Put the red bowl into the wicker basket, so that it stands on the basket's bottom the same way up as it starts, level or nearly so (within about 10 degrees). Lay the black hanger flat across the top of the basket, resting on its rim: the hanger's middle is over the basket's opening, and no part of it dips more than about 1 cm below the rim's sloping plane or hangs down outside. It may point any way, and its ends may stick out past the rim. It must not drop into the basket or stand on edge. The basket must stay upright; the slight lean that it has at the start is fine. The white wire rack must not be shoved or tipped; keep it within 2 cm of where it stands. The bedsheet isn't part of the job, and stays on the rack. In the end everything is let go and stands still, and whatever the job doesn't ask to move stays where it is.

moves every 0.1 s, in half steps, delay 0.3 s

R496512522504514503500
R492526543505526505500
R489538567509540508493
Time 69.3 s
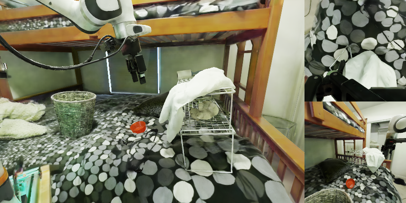C516 R487530404518598501460506591088e384445327

R485546585512548511493
R488546593512552511491
R491546596514554511500
R493544597514554511494
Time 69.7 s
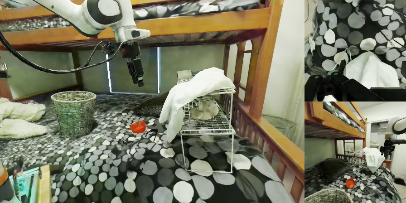C516 R485533407517599501469505595086e385445328

R495544597514554513500
R493542597514556513494
R493542598514556513500
R493542598514556513494
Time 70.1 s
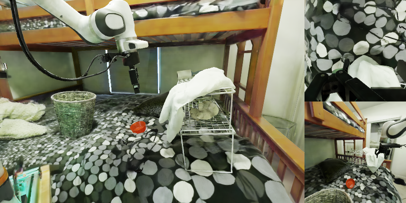C516 R482541420513599503497497600075e393445335

R491544600514556513500
R491544600514556513494
R489544600514554513500
R491544600514554513493
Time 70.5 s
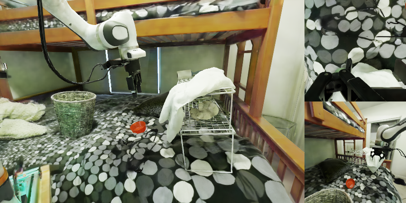C516 R481549433509599507524491597069e400447341

R491544600512554512500
R495546599512556512494
R497548599512554511500
R502550596510554510494
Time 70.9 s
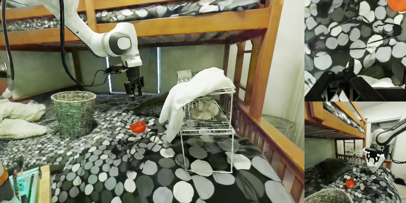C516 R478556445506599511550487586062e408449347

R504550596510554510500
R506550595510554510493
R510552594511556508500
R515554592511556508493
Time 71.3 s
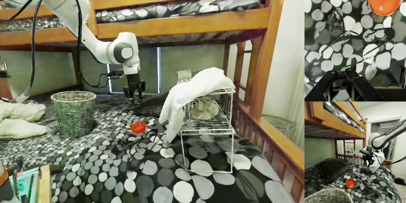C516 R476563458504599516572486568055e415453354

R517556593511554508500
R518556593511554508493
R521556592511554508500
R519540571507540505500
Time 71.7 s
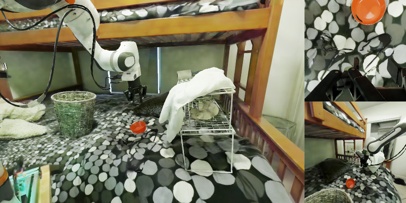C516 R476571470504598521588487546048e421459361

R518536565505536505500
R519530559506534503500
R519526559506532503500
R517522550506526503500
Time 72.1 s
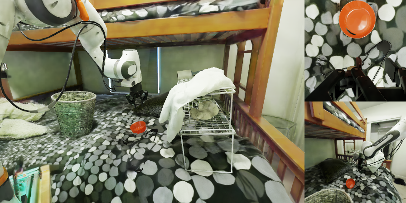C516 R477579480504597525597490523043e425466369

R514520543504522501493
R515516540504520501493
R514514535504518501495
R512512533504516501500
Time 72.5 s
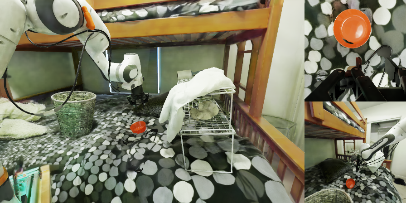C516 R478583487505596526599492509042e426470374

R510512531504516501500e483520533
R510512531502516500500e479520535
R506510532502516500500
R504506531504512501500
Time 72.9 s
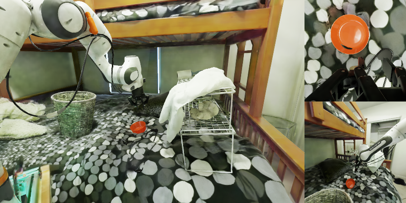C516 R479586490507596528600493502036e426473377

R505502525504508501500
R507500518502506502500
R508498514502506502500
R506498513502506502500
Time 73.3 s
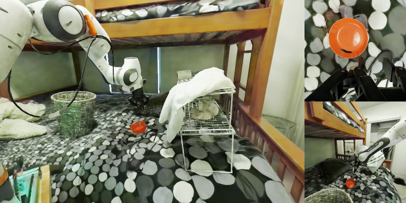C516 R479588492508596528600493497037e424474380

R504498513
R502500511
R500500508
hold
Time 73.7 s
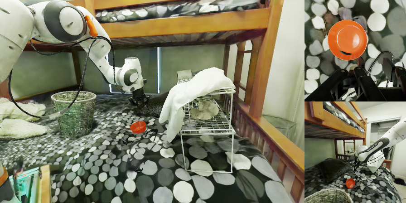C516 R480588493508596528600493495037e425475381

hold
R499500496
R499500494
R499500496
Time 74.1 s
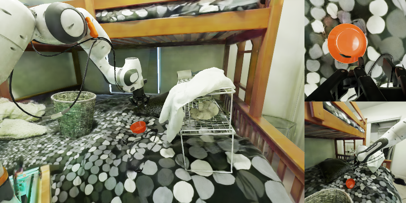C516 R480588495508595529600493494037e424476382

hold
hold
hold
R503526505500500502500
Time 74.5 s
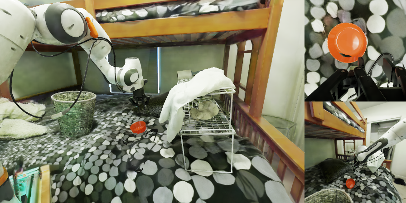C516 R480588494508596528600494494037e425476382

R508552512499498506500
R513580519498498508500
R519596526500496508500
R523604531502496511500e530588545
R521578529502494509500e522572535
R521574530503494507500
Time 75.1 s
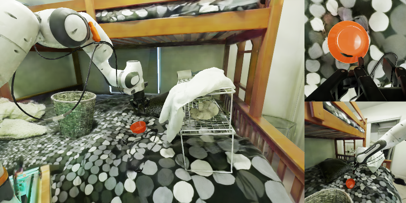C516 R480594495506596527600496493037e426480384

R518568532503494505500
R513558529501494504500
R511558529502494502500
R509552526502494500500
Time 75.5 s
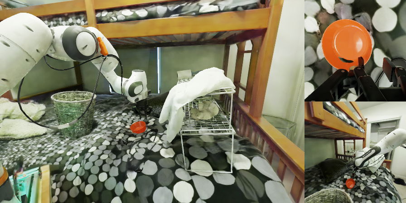C516 R482607497501596527600501492037e429490389

R510546524504494501500
R508532520504494501500
R507526518504494499500
R507522518502494498500
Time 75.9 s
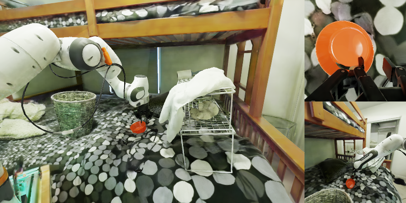C516 R483615500499597526600503492037e431498392

R505522515502494498500
R505522515502494498500
R506524511502494498500
R506524511502494498500
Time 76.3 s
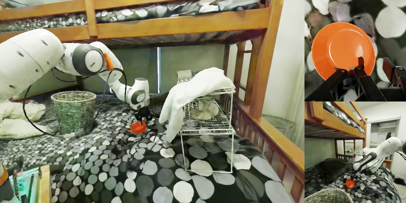C516 R483619501499596526600503493037e431502393

R506520509502494498500e496524511
R506514509502494498500e494518509
R507508507
R507504505
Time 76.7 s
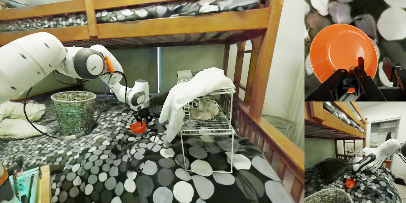C516 R483622502499596527600503493037e431505394

R507504503
R510504502
R508504500
R504504499
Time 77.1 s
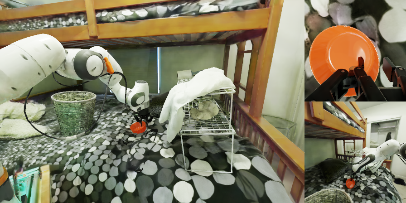C516 R483623503499596527600503494037e431506395

hold
hold
hold
hold
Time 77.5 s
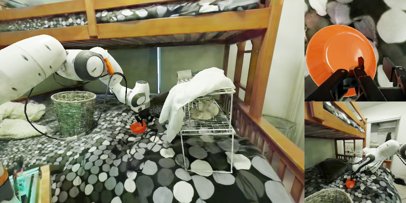C516 R484623503499596527600502495037e431507395

R500500500500502500463
R500500500500502500463
R500500500500502500466
R500500500500502500476
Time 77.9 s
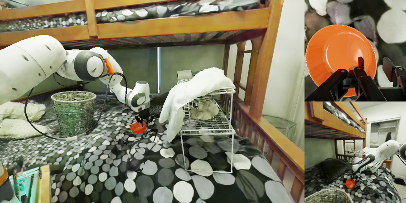C516 R484624503499596527600502496035e431507395

R500500500500502500486
R500500500500500500495
R500500500500500500495
hold
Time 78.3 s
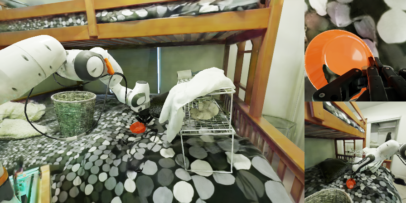C516 R484624503499596527600502496005e431507395

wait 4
R498474500
R498448500
R491414496502484500496
R482388488502468498496
R465374479500452498496
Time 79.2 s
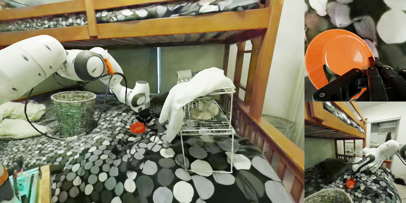C516 R484623504499596528600502496004e431506395

R452372466500444500496
R433382454498442498496
R421394446498440498496
R408404441499438496496
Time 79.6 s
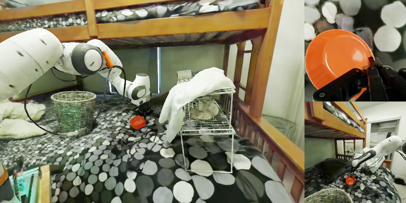C516 R483610506497595530600500509004e431499393

R400410438499438496496
R398410435499438494496
R399410433499438494496
R401410434497438493496
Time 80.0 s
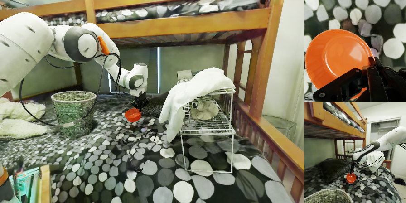C516 R474594504489595530593499536004e430487387

R403410432498438491496
R405412433500438492496
R407414433500440492496
R409416433500440492496
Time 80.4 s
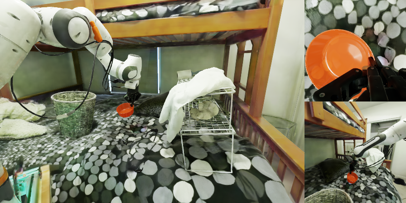C516 R460582501482594528579497561004e427477381

R409416435500440492496
R410416438500440492496
R410418442502440490496
R411420446502440490496
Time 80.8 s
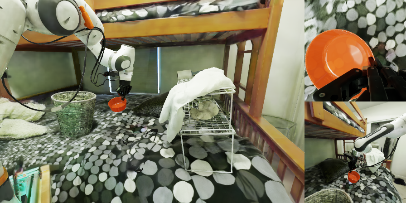C516 R447569497477594524558494581004e423468375

R410422450502440492496
R409422454502440492496
R410424460502440492496
R411424466502440492496
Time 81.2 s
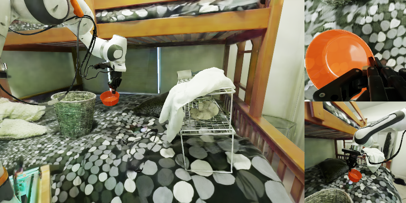C516 R433556493473595519532491594004e418462370

R413422475502440492496
R414428481502440490496
R413434487502440490496
R412446489502442490496
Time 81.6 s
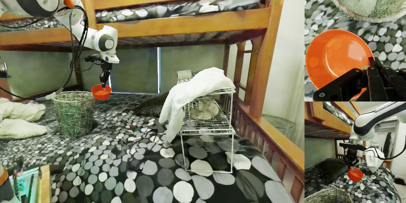C516 R419545491470595512503488599004e413459367

R414456491502444490496
R438470492502456490496
R438480494502458490496
R434486495502456490496
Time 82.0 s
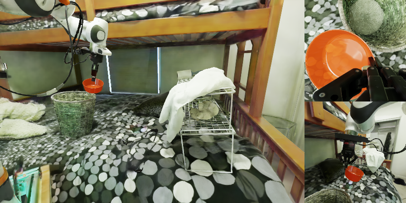C516 R404535490469595506475486596004e410458367

R442490497502460492496
R437496500502460492496
R441498501501462494496
R445502501501464494496
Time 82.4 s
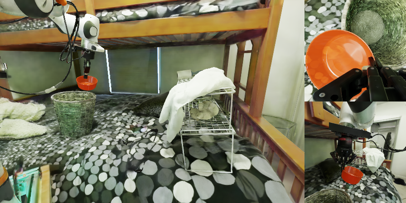C516 R393531489471596502456485589004e407458368

R455502501501470494496
R463502503501474494496
R471502502499476494496
R475502501499480494496
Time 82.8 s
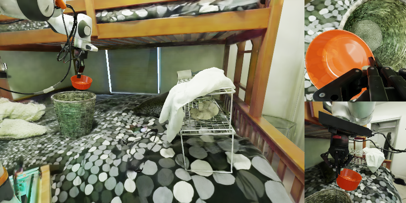C516 R383530490472596498442485580004e406459370

R479502502499482494496
R482502500501484494496
R484502501501484494496
R484500499501484494496
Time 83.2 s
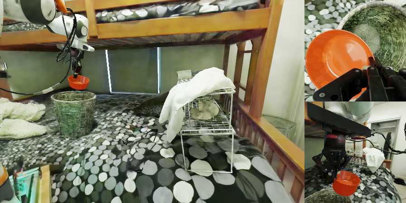C516 R378530490473596496435485575004e405460372

R484500499501484494496
R490500498499488494496
R496500499499490494496
R500502498499492494496
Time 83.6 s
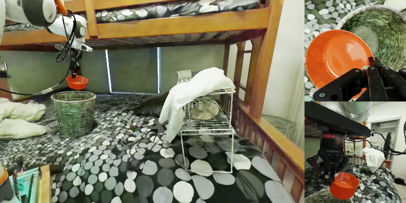C516 R375530490473596495432484571004e405460373

R502502498501492494496
R500502498501494494495
R500500498501494494495
R500500498499496496495
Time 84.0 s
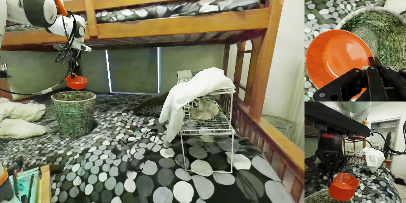C516 R374530490474596495430485570004e404461374

hold
hold
hold
hold
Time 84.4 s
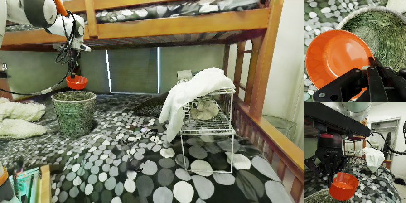C516 R374530490476597494428486568004e404461374

hold
hold
hold
hold
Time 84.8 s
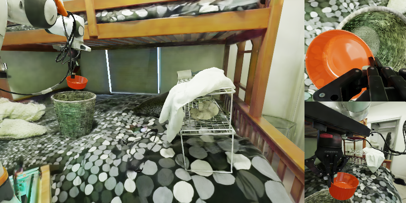C516 R374530490476597494428487568004e404461375

R486514520
R474528542500500498495
R462546558
R456560569496502497496
R457566575496506497496
R470550559496506499495
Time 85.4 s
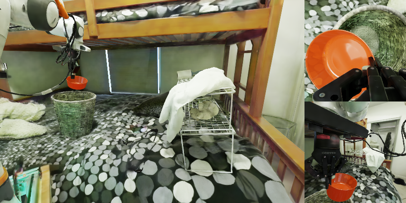C516 R372532492477597494427487567004e404463377

R476556548498508500496
R483564537498508500496
R483574533500508500496
R486558530502508500496
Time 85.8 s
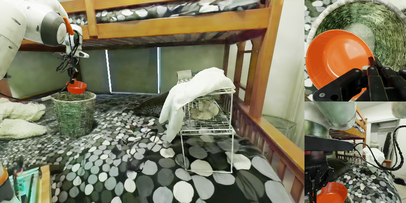C516 R366541500478597492425489566004e403472387

R487566526504508499496
R488572520504508499496
R489584516504508499496
R492570511505506497496
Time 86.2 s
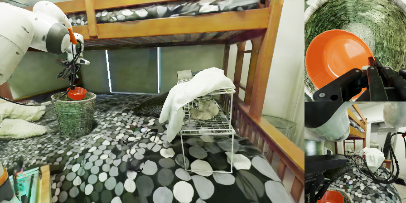C516 R363552503478597490426490566004e402478392

R493576507503506496496
R493578505505506497496
R491588504505508497496
R493572503505508497496
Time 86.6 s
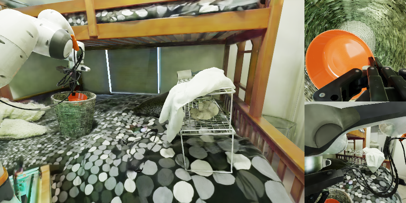C516 R362563505477597490426489566004e402482395

R494574501505508497496
R493578503505506497496
R493586503505506497496
R495570503503508496496
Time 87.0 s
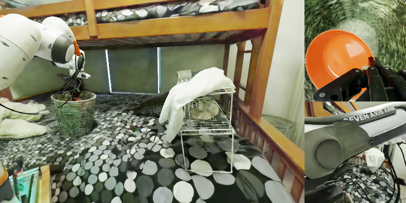C516 R360575505477597490426489566004e403485397

R495576503503508496496
R495578503505508497496
R493580505505508497496
R493578503504506499496
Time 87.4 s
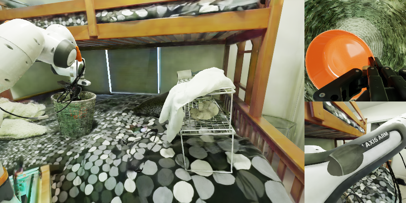C516 R359586505477597490426490566004e403489399

R493570503504506499496
R497546506505506497496
R499538506505506497496
R499530506505506497496
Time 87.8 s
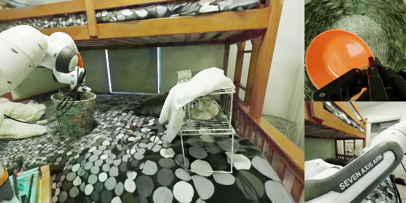C516 R358598505477597490426490566004e402494401

R500528508505508497496
R500520508505508497496
R500520508505508497496
R500518510505508497496
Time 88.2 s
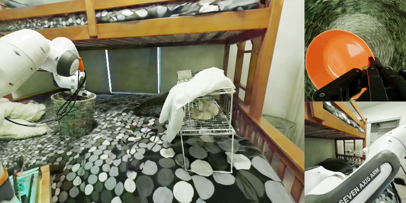C516 R357605504477597489425490566004e402497403

R500518510505506497496
R500520510505506497496
R500520512506508499496
R502518513506508499496
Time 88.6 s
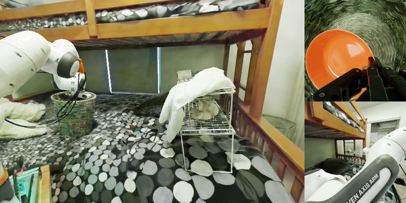C516 R357608504478597489426490566004e402499403

R502512513504508499496
R504506511505506497496
R504500513505506497496
R504498513505506497496
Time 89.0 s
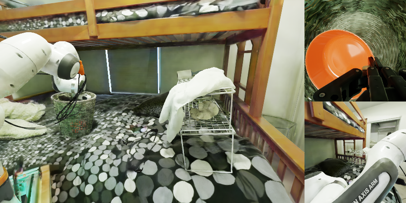C516 R356611504477597490426490566004e402500404

R502498513505506497496
R502498511505506497496
R502500509504506499496
R501498504
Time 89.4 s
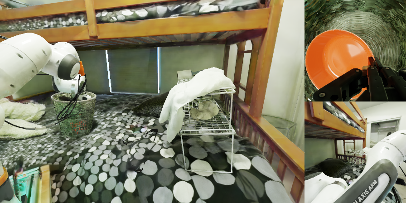C516 R356611504477597490426490566004e402500404

hold
hold
R501498496
R501498494
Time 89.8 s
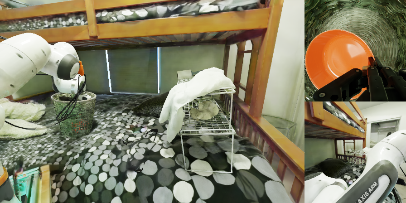C516 R356612506478597492427489568004e401500404

R501498494
R502498492
R500498492
R500498492
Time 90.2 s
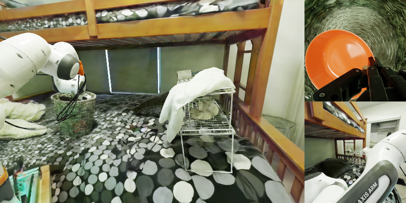C516 R357612506478597493428489568004e401500404

R502498492
R499498494
R499498496
hold
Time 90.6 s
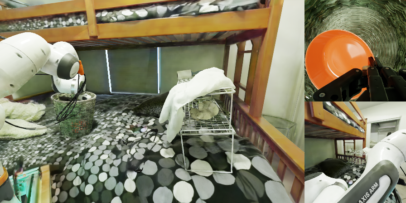C516 R357612506478597493427489568004e401500404

hold
hold
hold
hold
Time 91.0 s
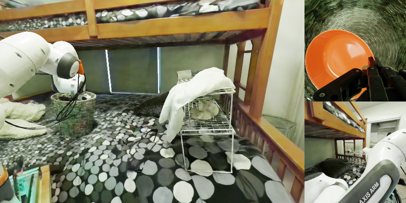C516 R356612505478597493428489568004e401499404

R502498502500500500524
R502498500500500500524
R502498500500500500522
R500500500500500500513
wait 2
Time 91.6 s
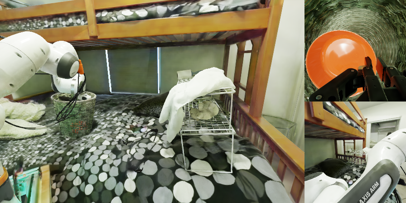C516 R357611505478597493428489568020e401499404

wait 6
R502476500
R504452501
R508428502
R509412496
R512388490
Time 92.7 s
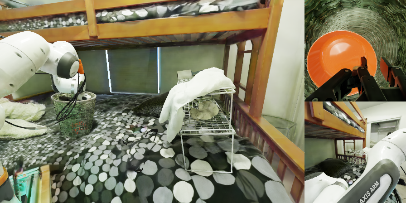C516 R357611505478597493428489568028e401498403

R514370489
R517352487
R519342485
R519338487496500497500
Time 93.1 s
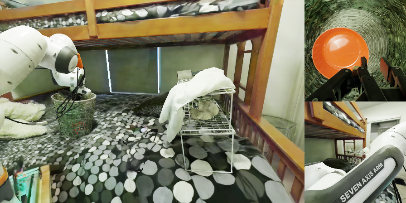C516 R358598507478597494428488568028e402493401

R520338490496502497500
R522338492497506495500
R524340494499510496500
R551358481499512496500
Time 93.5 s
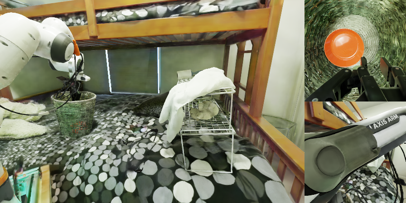C516 R361575506479598494428489568028e402483395

R576376466499512494500
R590420454497512495500
R594456447497510495500
R589484442496508497500
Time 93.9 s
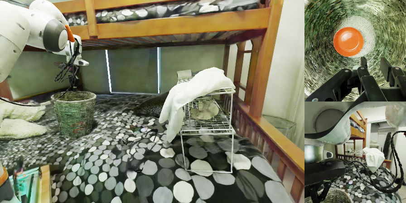C516 R365551504482598495430491571028e401474389

R565498449
R563502451500502498500
R564500453
R573498451505500497500
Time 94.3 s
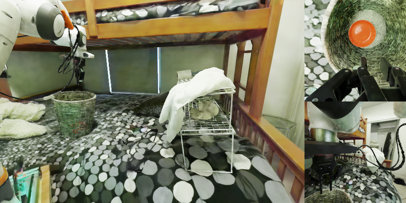C516 R380543498485599495435494576028e404467382

R563496459
R565498460505500497496
R567500458505500497500
R576504456505502497500
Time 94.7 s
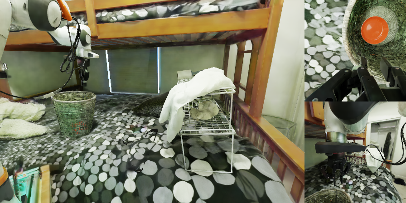C516 R390544492486599494437495577028e406463376

R564502464
R566508464505500497500
R568514462505500497500
R575520460505500495500
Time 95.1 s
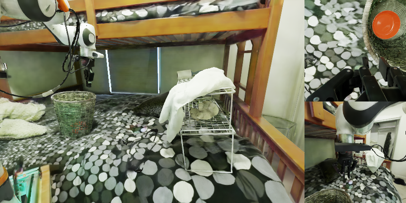C516 R400544485488599495439497579024e407459370

R563516468507500497500
R563522469507500497500
R563528469507500497500
R568536466505500495500
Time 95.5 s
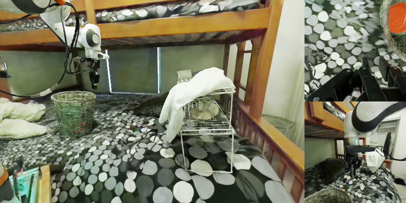C516 R411547480489599495441498581024e407456365

R556530472
R556536474505500497500
R558542477505500497500
R562550475505500495500
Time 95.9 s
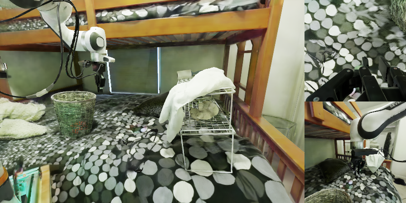C516 R421552474491600496443498582024e408455362

R552540482505498495500
R554544482505498495500
R558548483505498493500
R565556480505498493500
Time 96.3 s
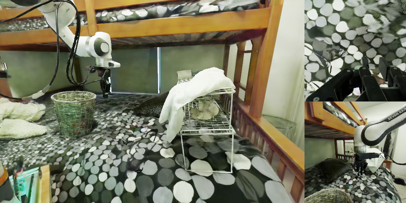C516 R429560470492600497446498584024e409454361

R556546484503496493500
R556550486503496494500
R559556489503496494500
R565564488503498494500
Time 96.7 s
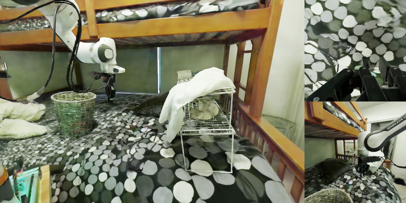C516 R437567465493600498448499586024e411454360

R556556495503496494500
R556560493503496494496
R556558495503496494495
R554556494503496494500
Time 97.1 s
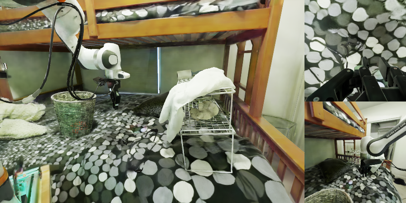C516 R445575460496600498451500587024e414455360

R551552498503496494500
R540540504503494496500
R533532507503494496500
R529528510505494497500
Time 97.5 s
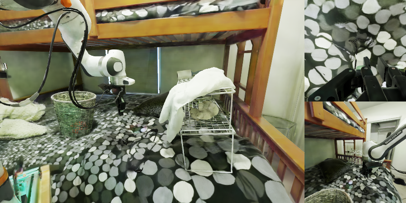C516 R453583457497600498452500588019e417457361

R527524509505494497500
R525524509503494496500
R525522509503492496500
R522522510503492496500
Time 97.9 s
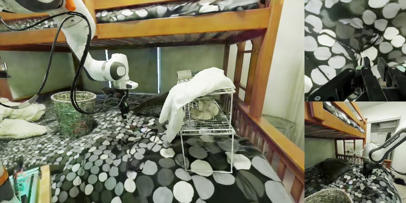C516 R457587455498600499454500589019e419459362

R522522510503494496500
R522522510503494496500
R518518512502494498500
R514512513502492498500
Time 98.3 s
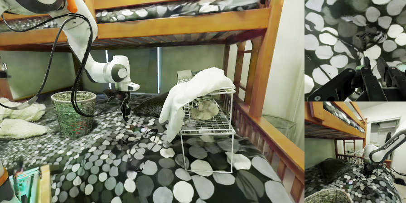C516 R459589454499600499454501589019e421459362

R511510516502492498500
R511508516502492498500
R509506518502492498500
R509506518502492498500
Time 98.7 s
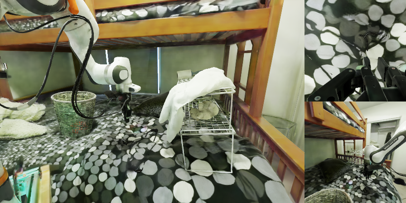C516 R460591453499600499455501589019e421460363

R509506516502494498500
R508504514
R506502511
R504500509
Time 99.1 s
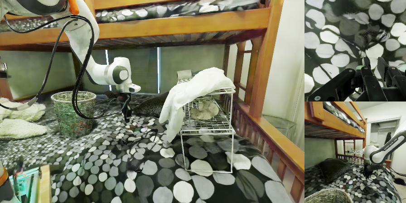C516 R461591454499600499453500588019e422460363

R501500504
hold
hold
hold
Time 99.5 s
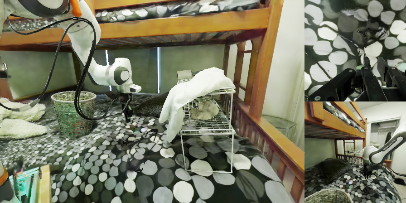C516 R462592455500600500452500587019e423461364

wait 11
R500526500
R502552502
R503580507
R506600513502500498500
R509606518
R510606520
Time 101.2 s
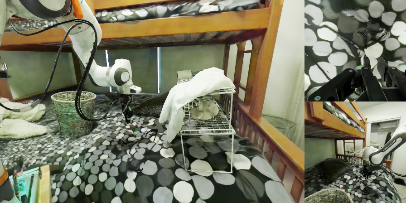C516 R461594455499600499450501587019e424462365

R510596524
R509572526
R511560527
R511550525
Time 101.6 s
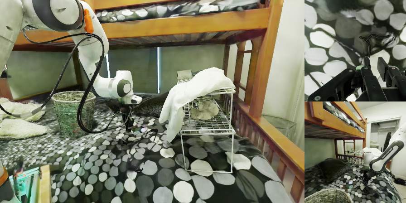C516 R461609454499600499449500586019e429469369

R512546523
R510536520
R511532518
R511528518
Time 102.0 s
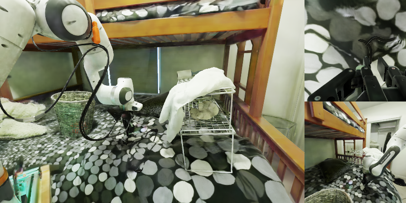C516 R461617455498600499449500586019e432474373

R511528516
R511528516
R509530516
R509530516
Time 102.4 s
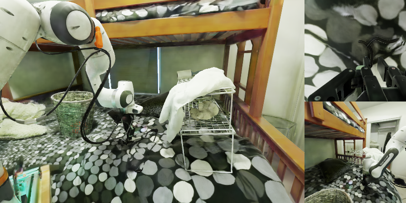C516 R461621456498600499449500586019e434476375

R509526516
R509520516
R509514516
R511510516
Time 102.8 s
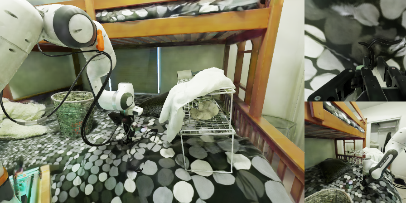C516 R461624456498600499449500586019e434478376

R511508514
R508508512
R502508509
R501504504
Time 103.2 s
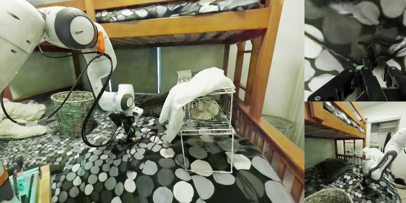C516 R462625456499600500450500587019e434479377

hold
hold
hold
hold
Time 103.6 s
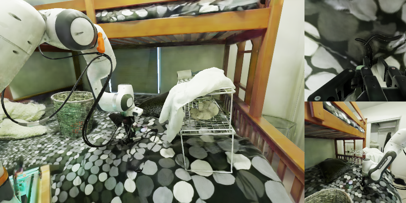C516 R462626458500600500451500587019e434480378

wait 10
R503502496
R503502494
R503504493
R503504493
R502504492
R502504492
R502504492
R502504492
R502506492
R502506492
R500500500
hold
hold
hold
hold
hold
hold
hold
R496490499500490500500
R494480499500480500500
R490478500500464500500
R484476499500452502500
R480476498500444502500
R476476495498442502500
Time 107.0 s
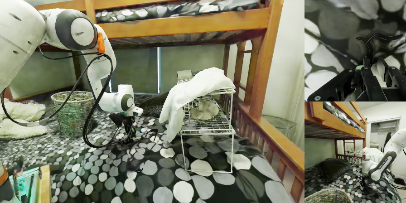C516 R463626458501600500447500585019e434480378

R473478493498440502500
R471478490498438502500
R472478488495438503500
R472478488495438503500
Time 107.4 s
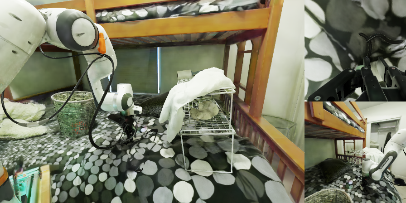C516 R462625459502600502428500569019e435480377

R474480487496438501500
R474482487496438501500
R474484487496438501500
R474484487494438501500
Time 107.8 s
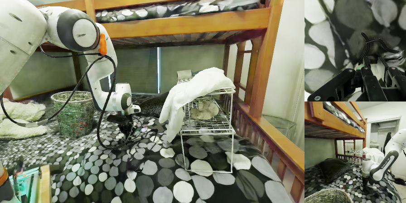C516 R459624459501600502411500546019e437480375

R474484489494438501500
R474486489494438501500
R474486489496438501500
R474488489496438501500
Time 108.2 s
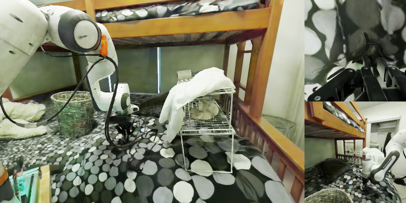C516 R457624459501600502402500518019e438480374

R476490487496438501500
R478490488496438501500
R480494488496452501500
R484498489496466501500
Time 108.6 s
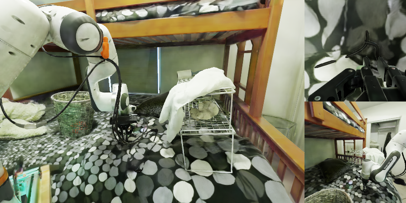C516 R454624459500600502401501489019e440481373

R486498489496476499500
R487494491496484499500
R489492492496488501500
R487492491496490501500
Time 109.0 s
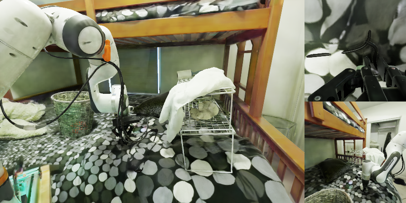C516 R452626458500600502405501469019e441482372

R487492491496492501500
R489492492496492501500
R489492492496494501500
R493492493
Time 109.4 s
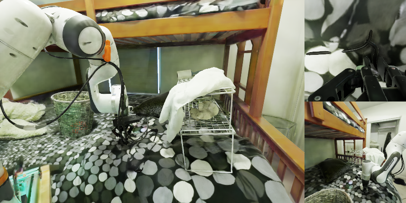C516 R452626458500600502406501466019e441482372

R497492495
R503492496
R502494498
R502494498
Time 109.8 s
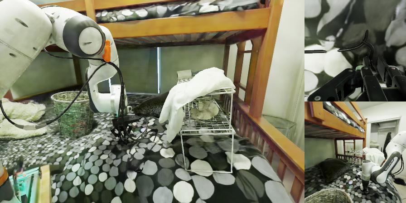C516 R451626458500600500407500463019e441482372

R500494498
R500494500
R500494498
R500494498
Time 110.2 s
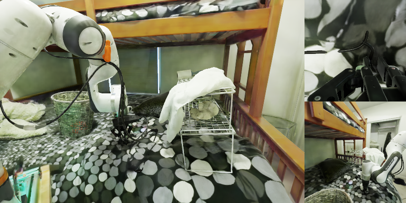C516 R451625457500600500407500463019e442482372

R500496498
hold
hold
hold
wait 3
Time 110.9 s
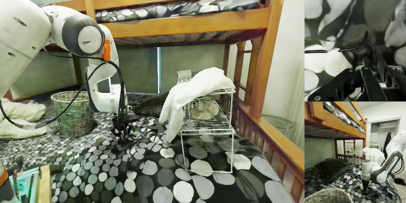C516 R451625457500600500407500463019e441481372

hold
R502504500
R502504500
R502504500
R502504500
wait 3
R499502504
R499528504
R499530504
R499532506
R498526508
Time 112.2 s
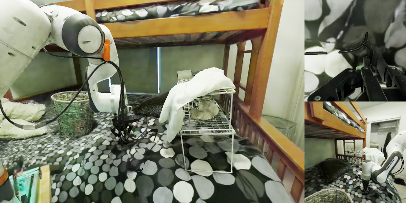C516 R451625457500600500407500463019e441481372

R498524508
R498522508
R498520508
R498520508
R498520508
R498518508
R498516508
R498514508
R500500500500500500500
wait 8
R500504500
R500504500
R500504500
R500504500
R500504500
R500504500
R500504500
R500504500
R500540500500502500490
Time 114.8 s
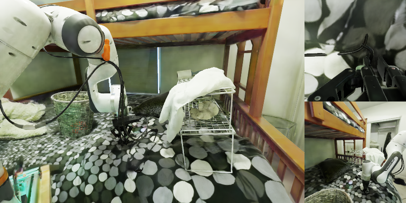C516 R451626456500600499407500463019e441481372

R500546500500502500490
R498546500500502502493
R493544497
R493544497
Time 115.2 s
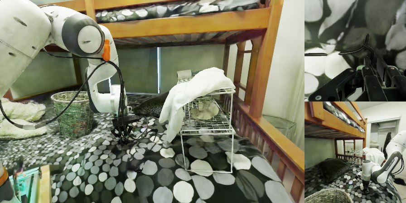C516 R452626457502600499407501462013e441481372

R493544497
R493544497
R493544497
R493544497
R493544497
R493550497
R493550497
R493550497
R493550497
R493550497
R493548497
R493548497
R493548497
R500500500500500500500
hold
R500498500
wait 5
R500498500500500500490
R500498500500500500490
R500500500500500500492
hold
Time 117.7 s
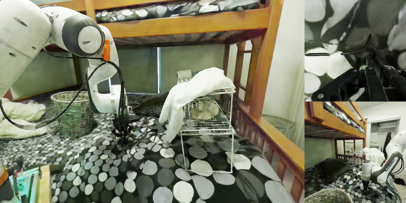C516 R452626457502600499407502462009e441481372

hold
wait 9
R502494500500506500514
R504488501500514500505
R508482502500520500500
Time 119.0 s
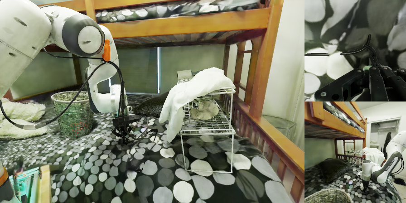C516 R452626457502600499407502462000e441481372

R508482502500516500494
R509482504500526498500
R513482505500538498500
R517482505500548498505
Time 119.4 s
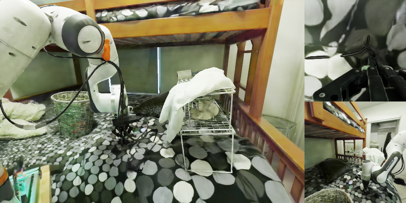C516 R452626456501600499406501467005e441481372

R519482508500554498505
R518482510502556498506
R518484510503556496500
R518484510503556496500
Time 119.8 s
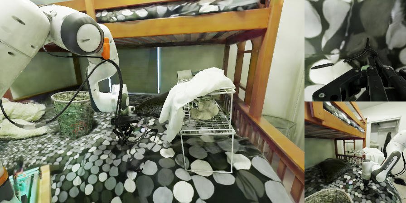C516 R454625456500600498401500485008e440480372

R518486512502556498500
R518486512502556498500
R518488512502556498500
R518488512502556498500
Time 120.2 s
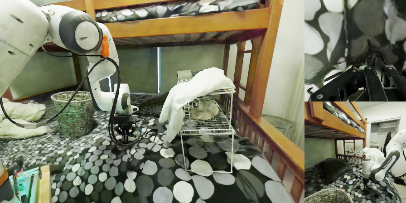C516 R457624456500600498401500513012e439480373

R516490511500556498500
R516490511500556498500
R516492511500556498500
R517492509502556498500
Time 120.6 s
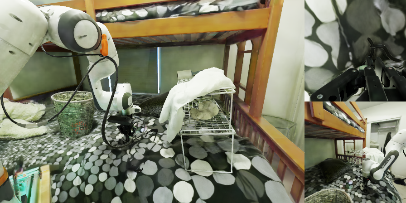C516 R459624457500600499408500539012e438480374

R517494509502556498500
R517494509502556498500
R517494509500556498500
R515496509500554498500
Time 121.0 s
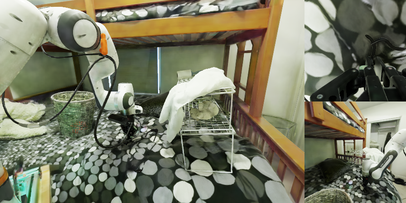C516 R462624457500600499423500563012e437480375

R513496509502552498500
R509500508502538500500
R507504507502524500500
R503510507500514500500
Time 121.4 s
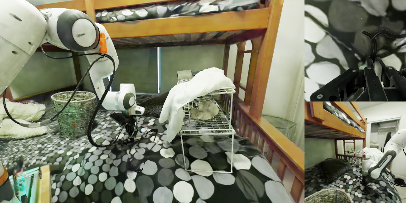C516 R465624458500600499443501582012e436480376

R500516508500508500500
R498514510
R498514512
R500512512
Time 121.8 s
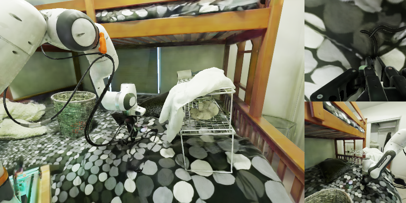C516 R466625457500600499453500588012e435480377

R500510512
R500510512
R500510512
R498508510
R498506508
R499504504
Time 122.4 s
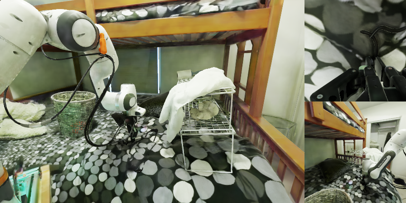C516 R466625458500600499453501588012e435481378

hold
hold
hold
hold
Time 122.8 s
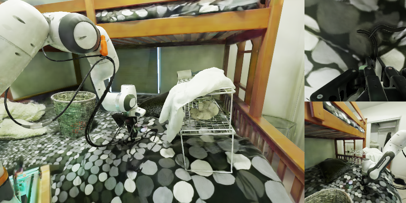C516 R466627459500600500454500589012e436482378

hold
R500500498
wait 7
R500526500500500500488
R500530500500500500488
R498528500500500500490
R498522500500500500495e504518509
R496520499500500500495
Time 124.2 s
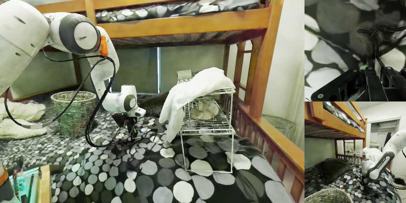C516 R466627459500600500454500589007e436482379

R496520499500500500495
R496520499
R496520499
R496520497
R496520497
R496520497
R496520497
R496520497
R496518497
R500500500
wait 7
R500478500
R498456502
R491422502500498500495
R483392503500496502495
R469358502499494504495
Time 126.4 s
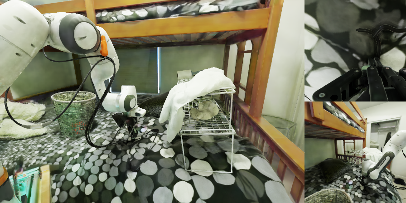C516 R466627459500600500454500589005e435482378

R458338496497490504495
R447332492497486506495
R437334488495484505495
R429340488495484505495
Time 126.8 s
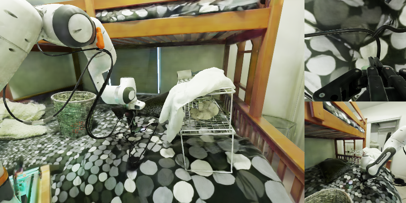C516 R465614464500600502455498589005e432476375

R422348491495484503495
R420354493497484504495
R420356494497484504495
R423358497495486503495
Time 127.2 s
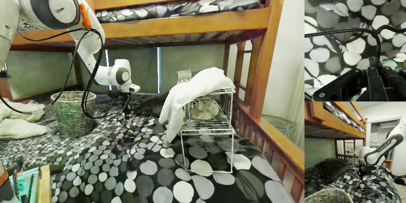C516 R457590468498600502451498587005e425465369

R425358500495486503495
R418362511497484504495
R411368517497484504495
R410396521497484504495
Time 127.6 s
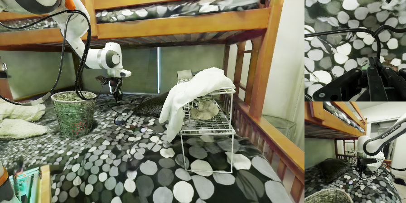C516 R445570471497600502447497585005e416458363

R413420520497486504495
R419440521497488504495
R442460513495492503495
R440470515495494503495
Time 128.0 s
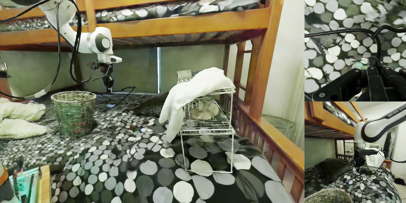C516 R431551475496600502442496581005e409454360

R433476520495496503495
R421478527497496504495
R434484524497496504495
R433490528495496503495
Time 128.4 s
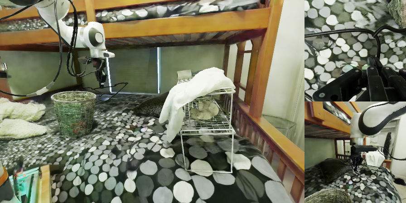C516 R421545479495600502438495578005e407454361

R431494529495496503495
R424498536495496503495
R441498529496496501495
R439498531496494499495
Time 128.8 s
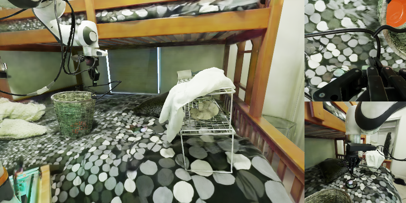C516 R409543483493600502436494577005e405454363

R437498532496494499495
R428498537496494499495
R441498531
R441498533
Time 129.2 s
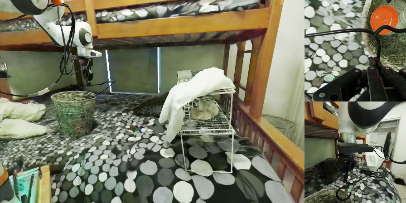C516 R398543487492600502435493575005e405456367

R438496537496496499495
R429496539496494499495
R443496534
R438498535
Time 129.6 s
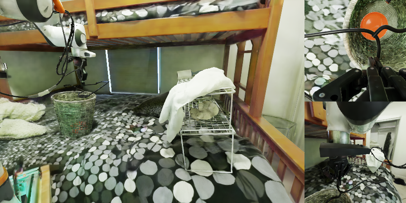C516 R388543491491600502433493574005e404459371

R435496538498496500495
R427496541498496500495
R442496536
R440498535496496499495
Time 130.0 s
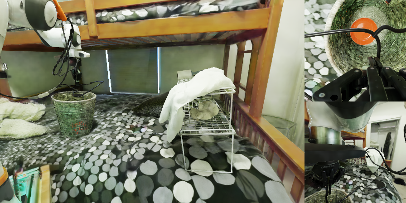C516 R376543496491600501431492572005e402463377

R437500539496494499495
R428502543498494500495
R446504536
R451518533
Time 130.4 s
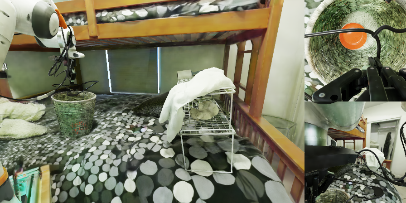C516 R364543501490599501429492570005e399467383

R461528531498498500495
R475524526
R484532521
R491532517
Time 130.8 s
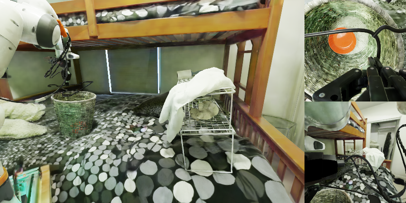C516 R354545505489599501428491568005e396472388

R495532515
R499522516
R501520516
R503516517
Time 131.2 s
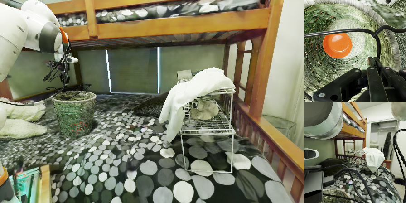C516 R350550506488599499427492568005e394476392

R503516515
R503518515
R504518513
R504520511
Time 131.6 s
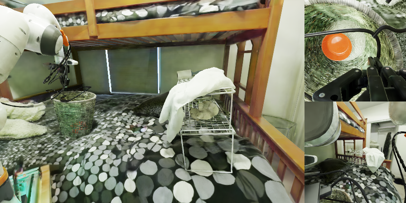C516 R349554507488599498427492568005e394478393

R504516511
R506512509
R507506507
R509502508
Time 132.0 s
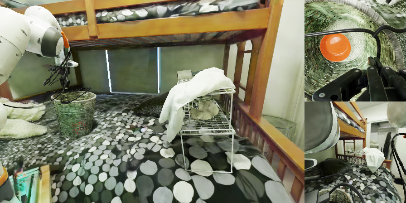C516 R348556507488599498427492568005e394479394

R509502508
R509502508
R507502505
R507502503
R506502501
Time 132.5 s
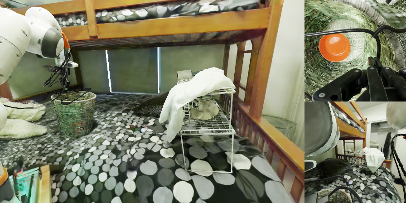C516 R348557508488599499427492568005e394479394

R506502501
R504502499
R502500498
R502500498
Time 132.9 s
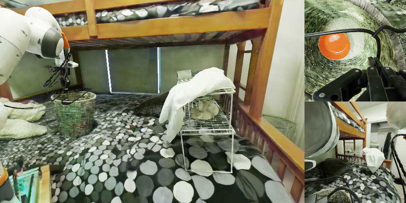C516 R348557509489599500427492568005e394480394

R503500496
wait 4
R501500496498500500526
R501500496498500500526
R501500496498500500524
R496496497500500502515
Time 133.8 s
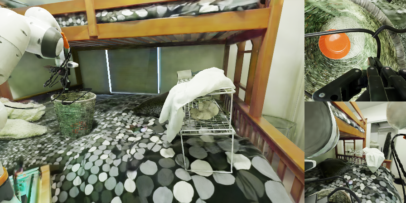C516 R349557509489599500427492568005e394480394

R494492499500500502506
R494492499
R494494499
R494494499
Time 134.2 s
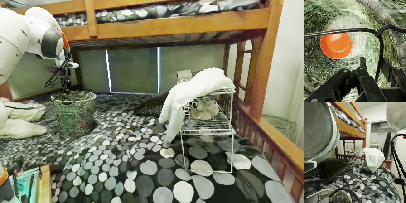C516 R350558508490600500427493568031e394480394

R496496499
R496498499
hold
hold
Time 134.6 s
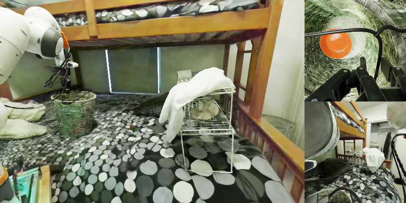C516 R349558509490600500427493568031e394479394

R500476498
R505454497
R512428492
R519410487
R529394475
R538384463
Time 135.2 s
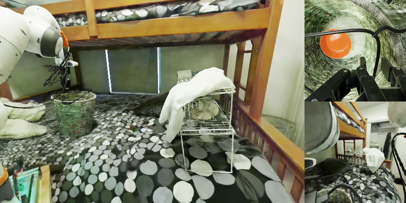C516 R349555508490599500428492568031e393478393

R541394459
R541408459
R530446471498492502500
R518478481498492502500
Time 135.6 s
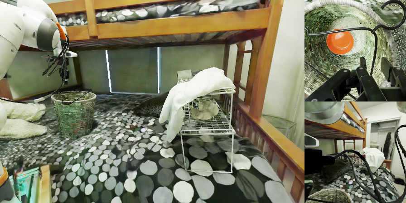C516 R352539505490599501429492570031e394473390

R510502490498492502500
R505512493498492502500
R507510493498492502500
R507508495500494502500
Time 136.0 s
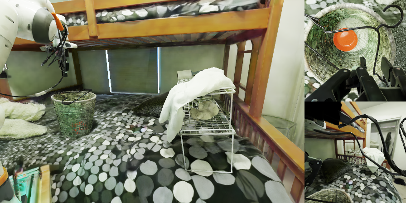C516 R356528502490599501429492570031e395469385

R507504497
R504502499
hold
hold
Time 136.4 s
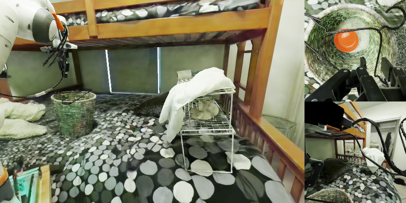C516 R356530501490599500428493569031e395469385

hold
hold
hold
hold
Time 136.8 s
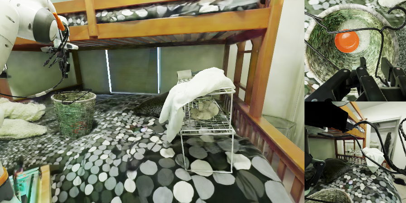C516 R357530501489599499427493568031e396469385

hold
hold
hold
hold
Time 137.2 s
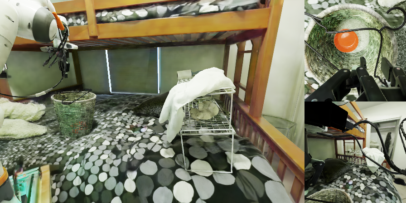C516 R356530501489599500427492568031e396468385

hold
hold
hold
hold
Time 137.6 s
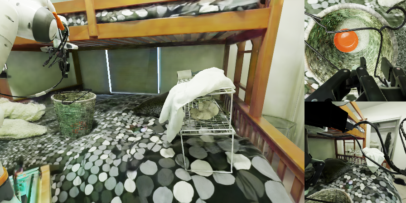C516 R357530501489599500427492568031e396468385

hold
hold
hold
hold
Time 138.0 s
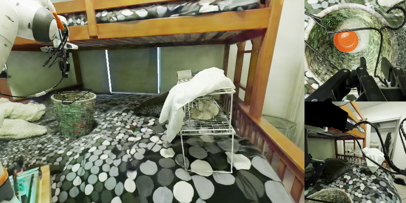C516 R357530501489599500427492568031e396468385

hold
hold
hold
hold
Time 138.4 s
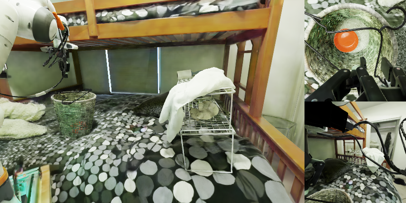C516 R357530501489599500427492568031e396468385

done
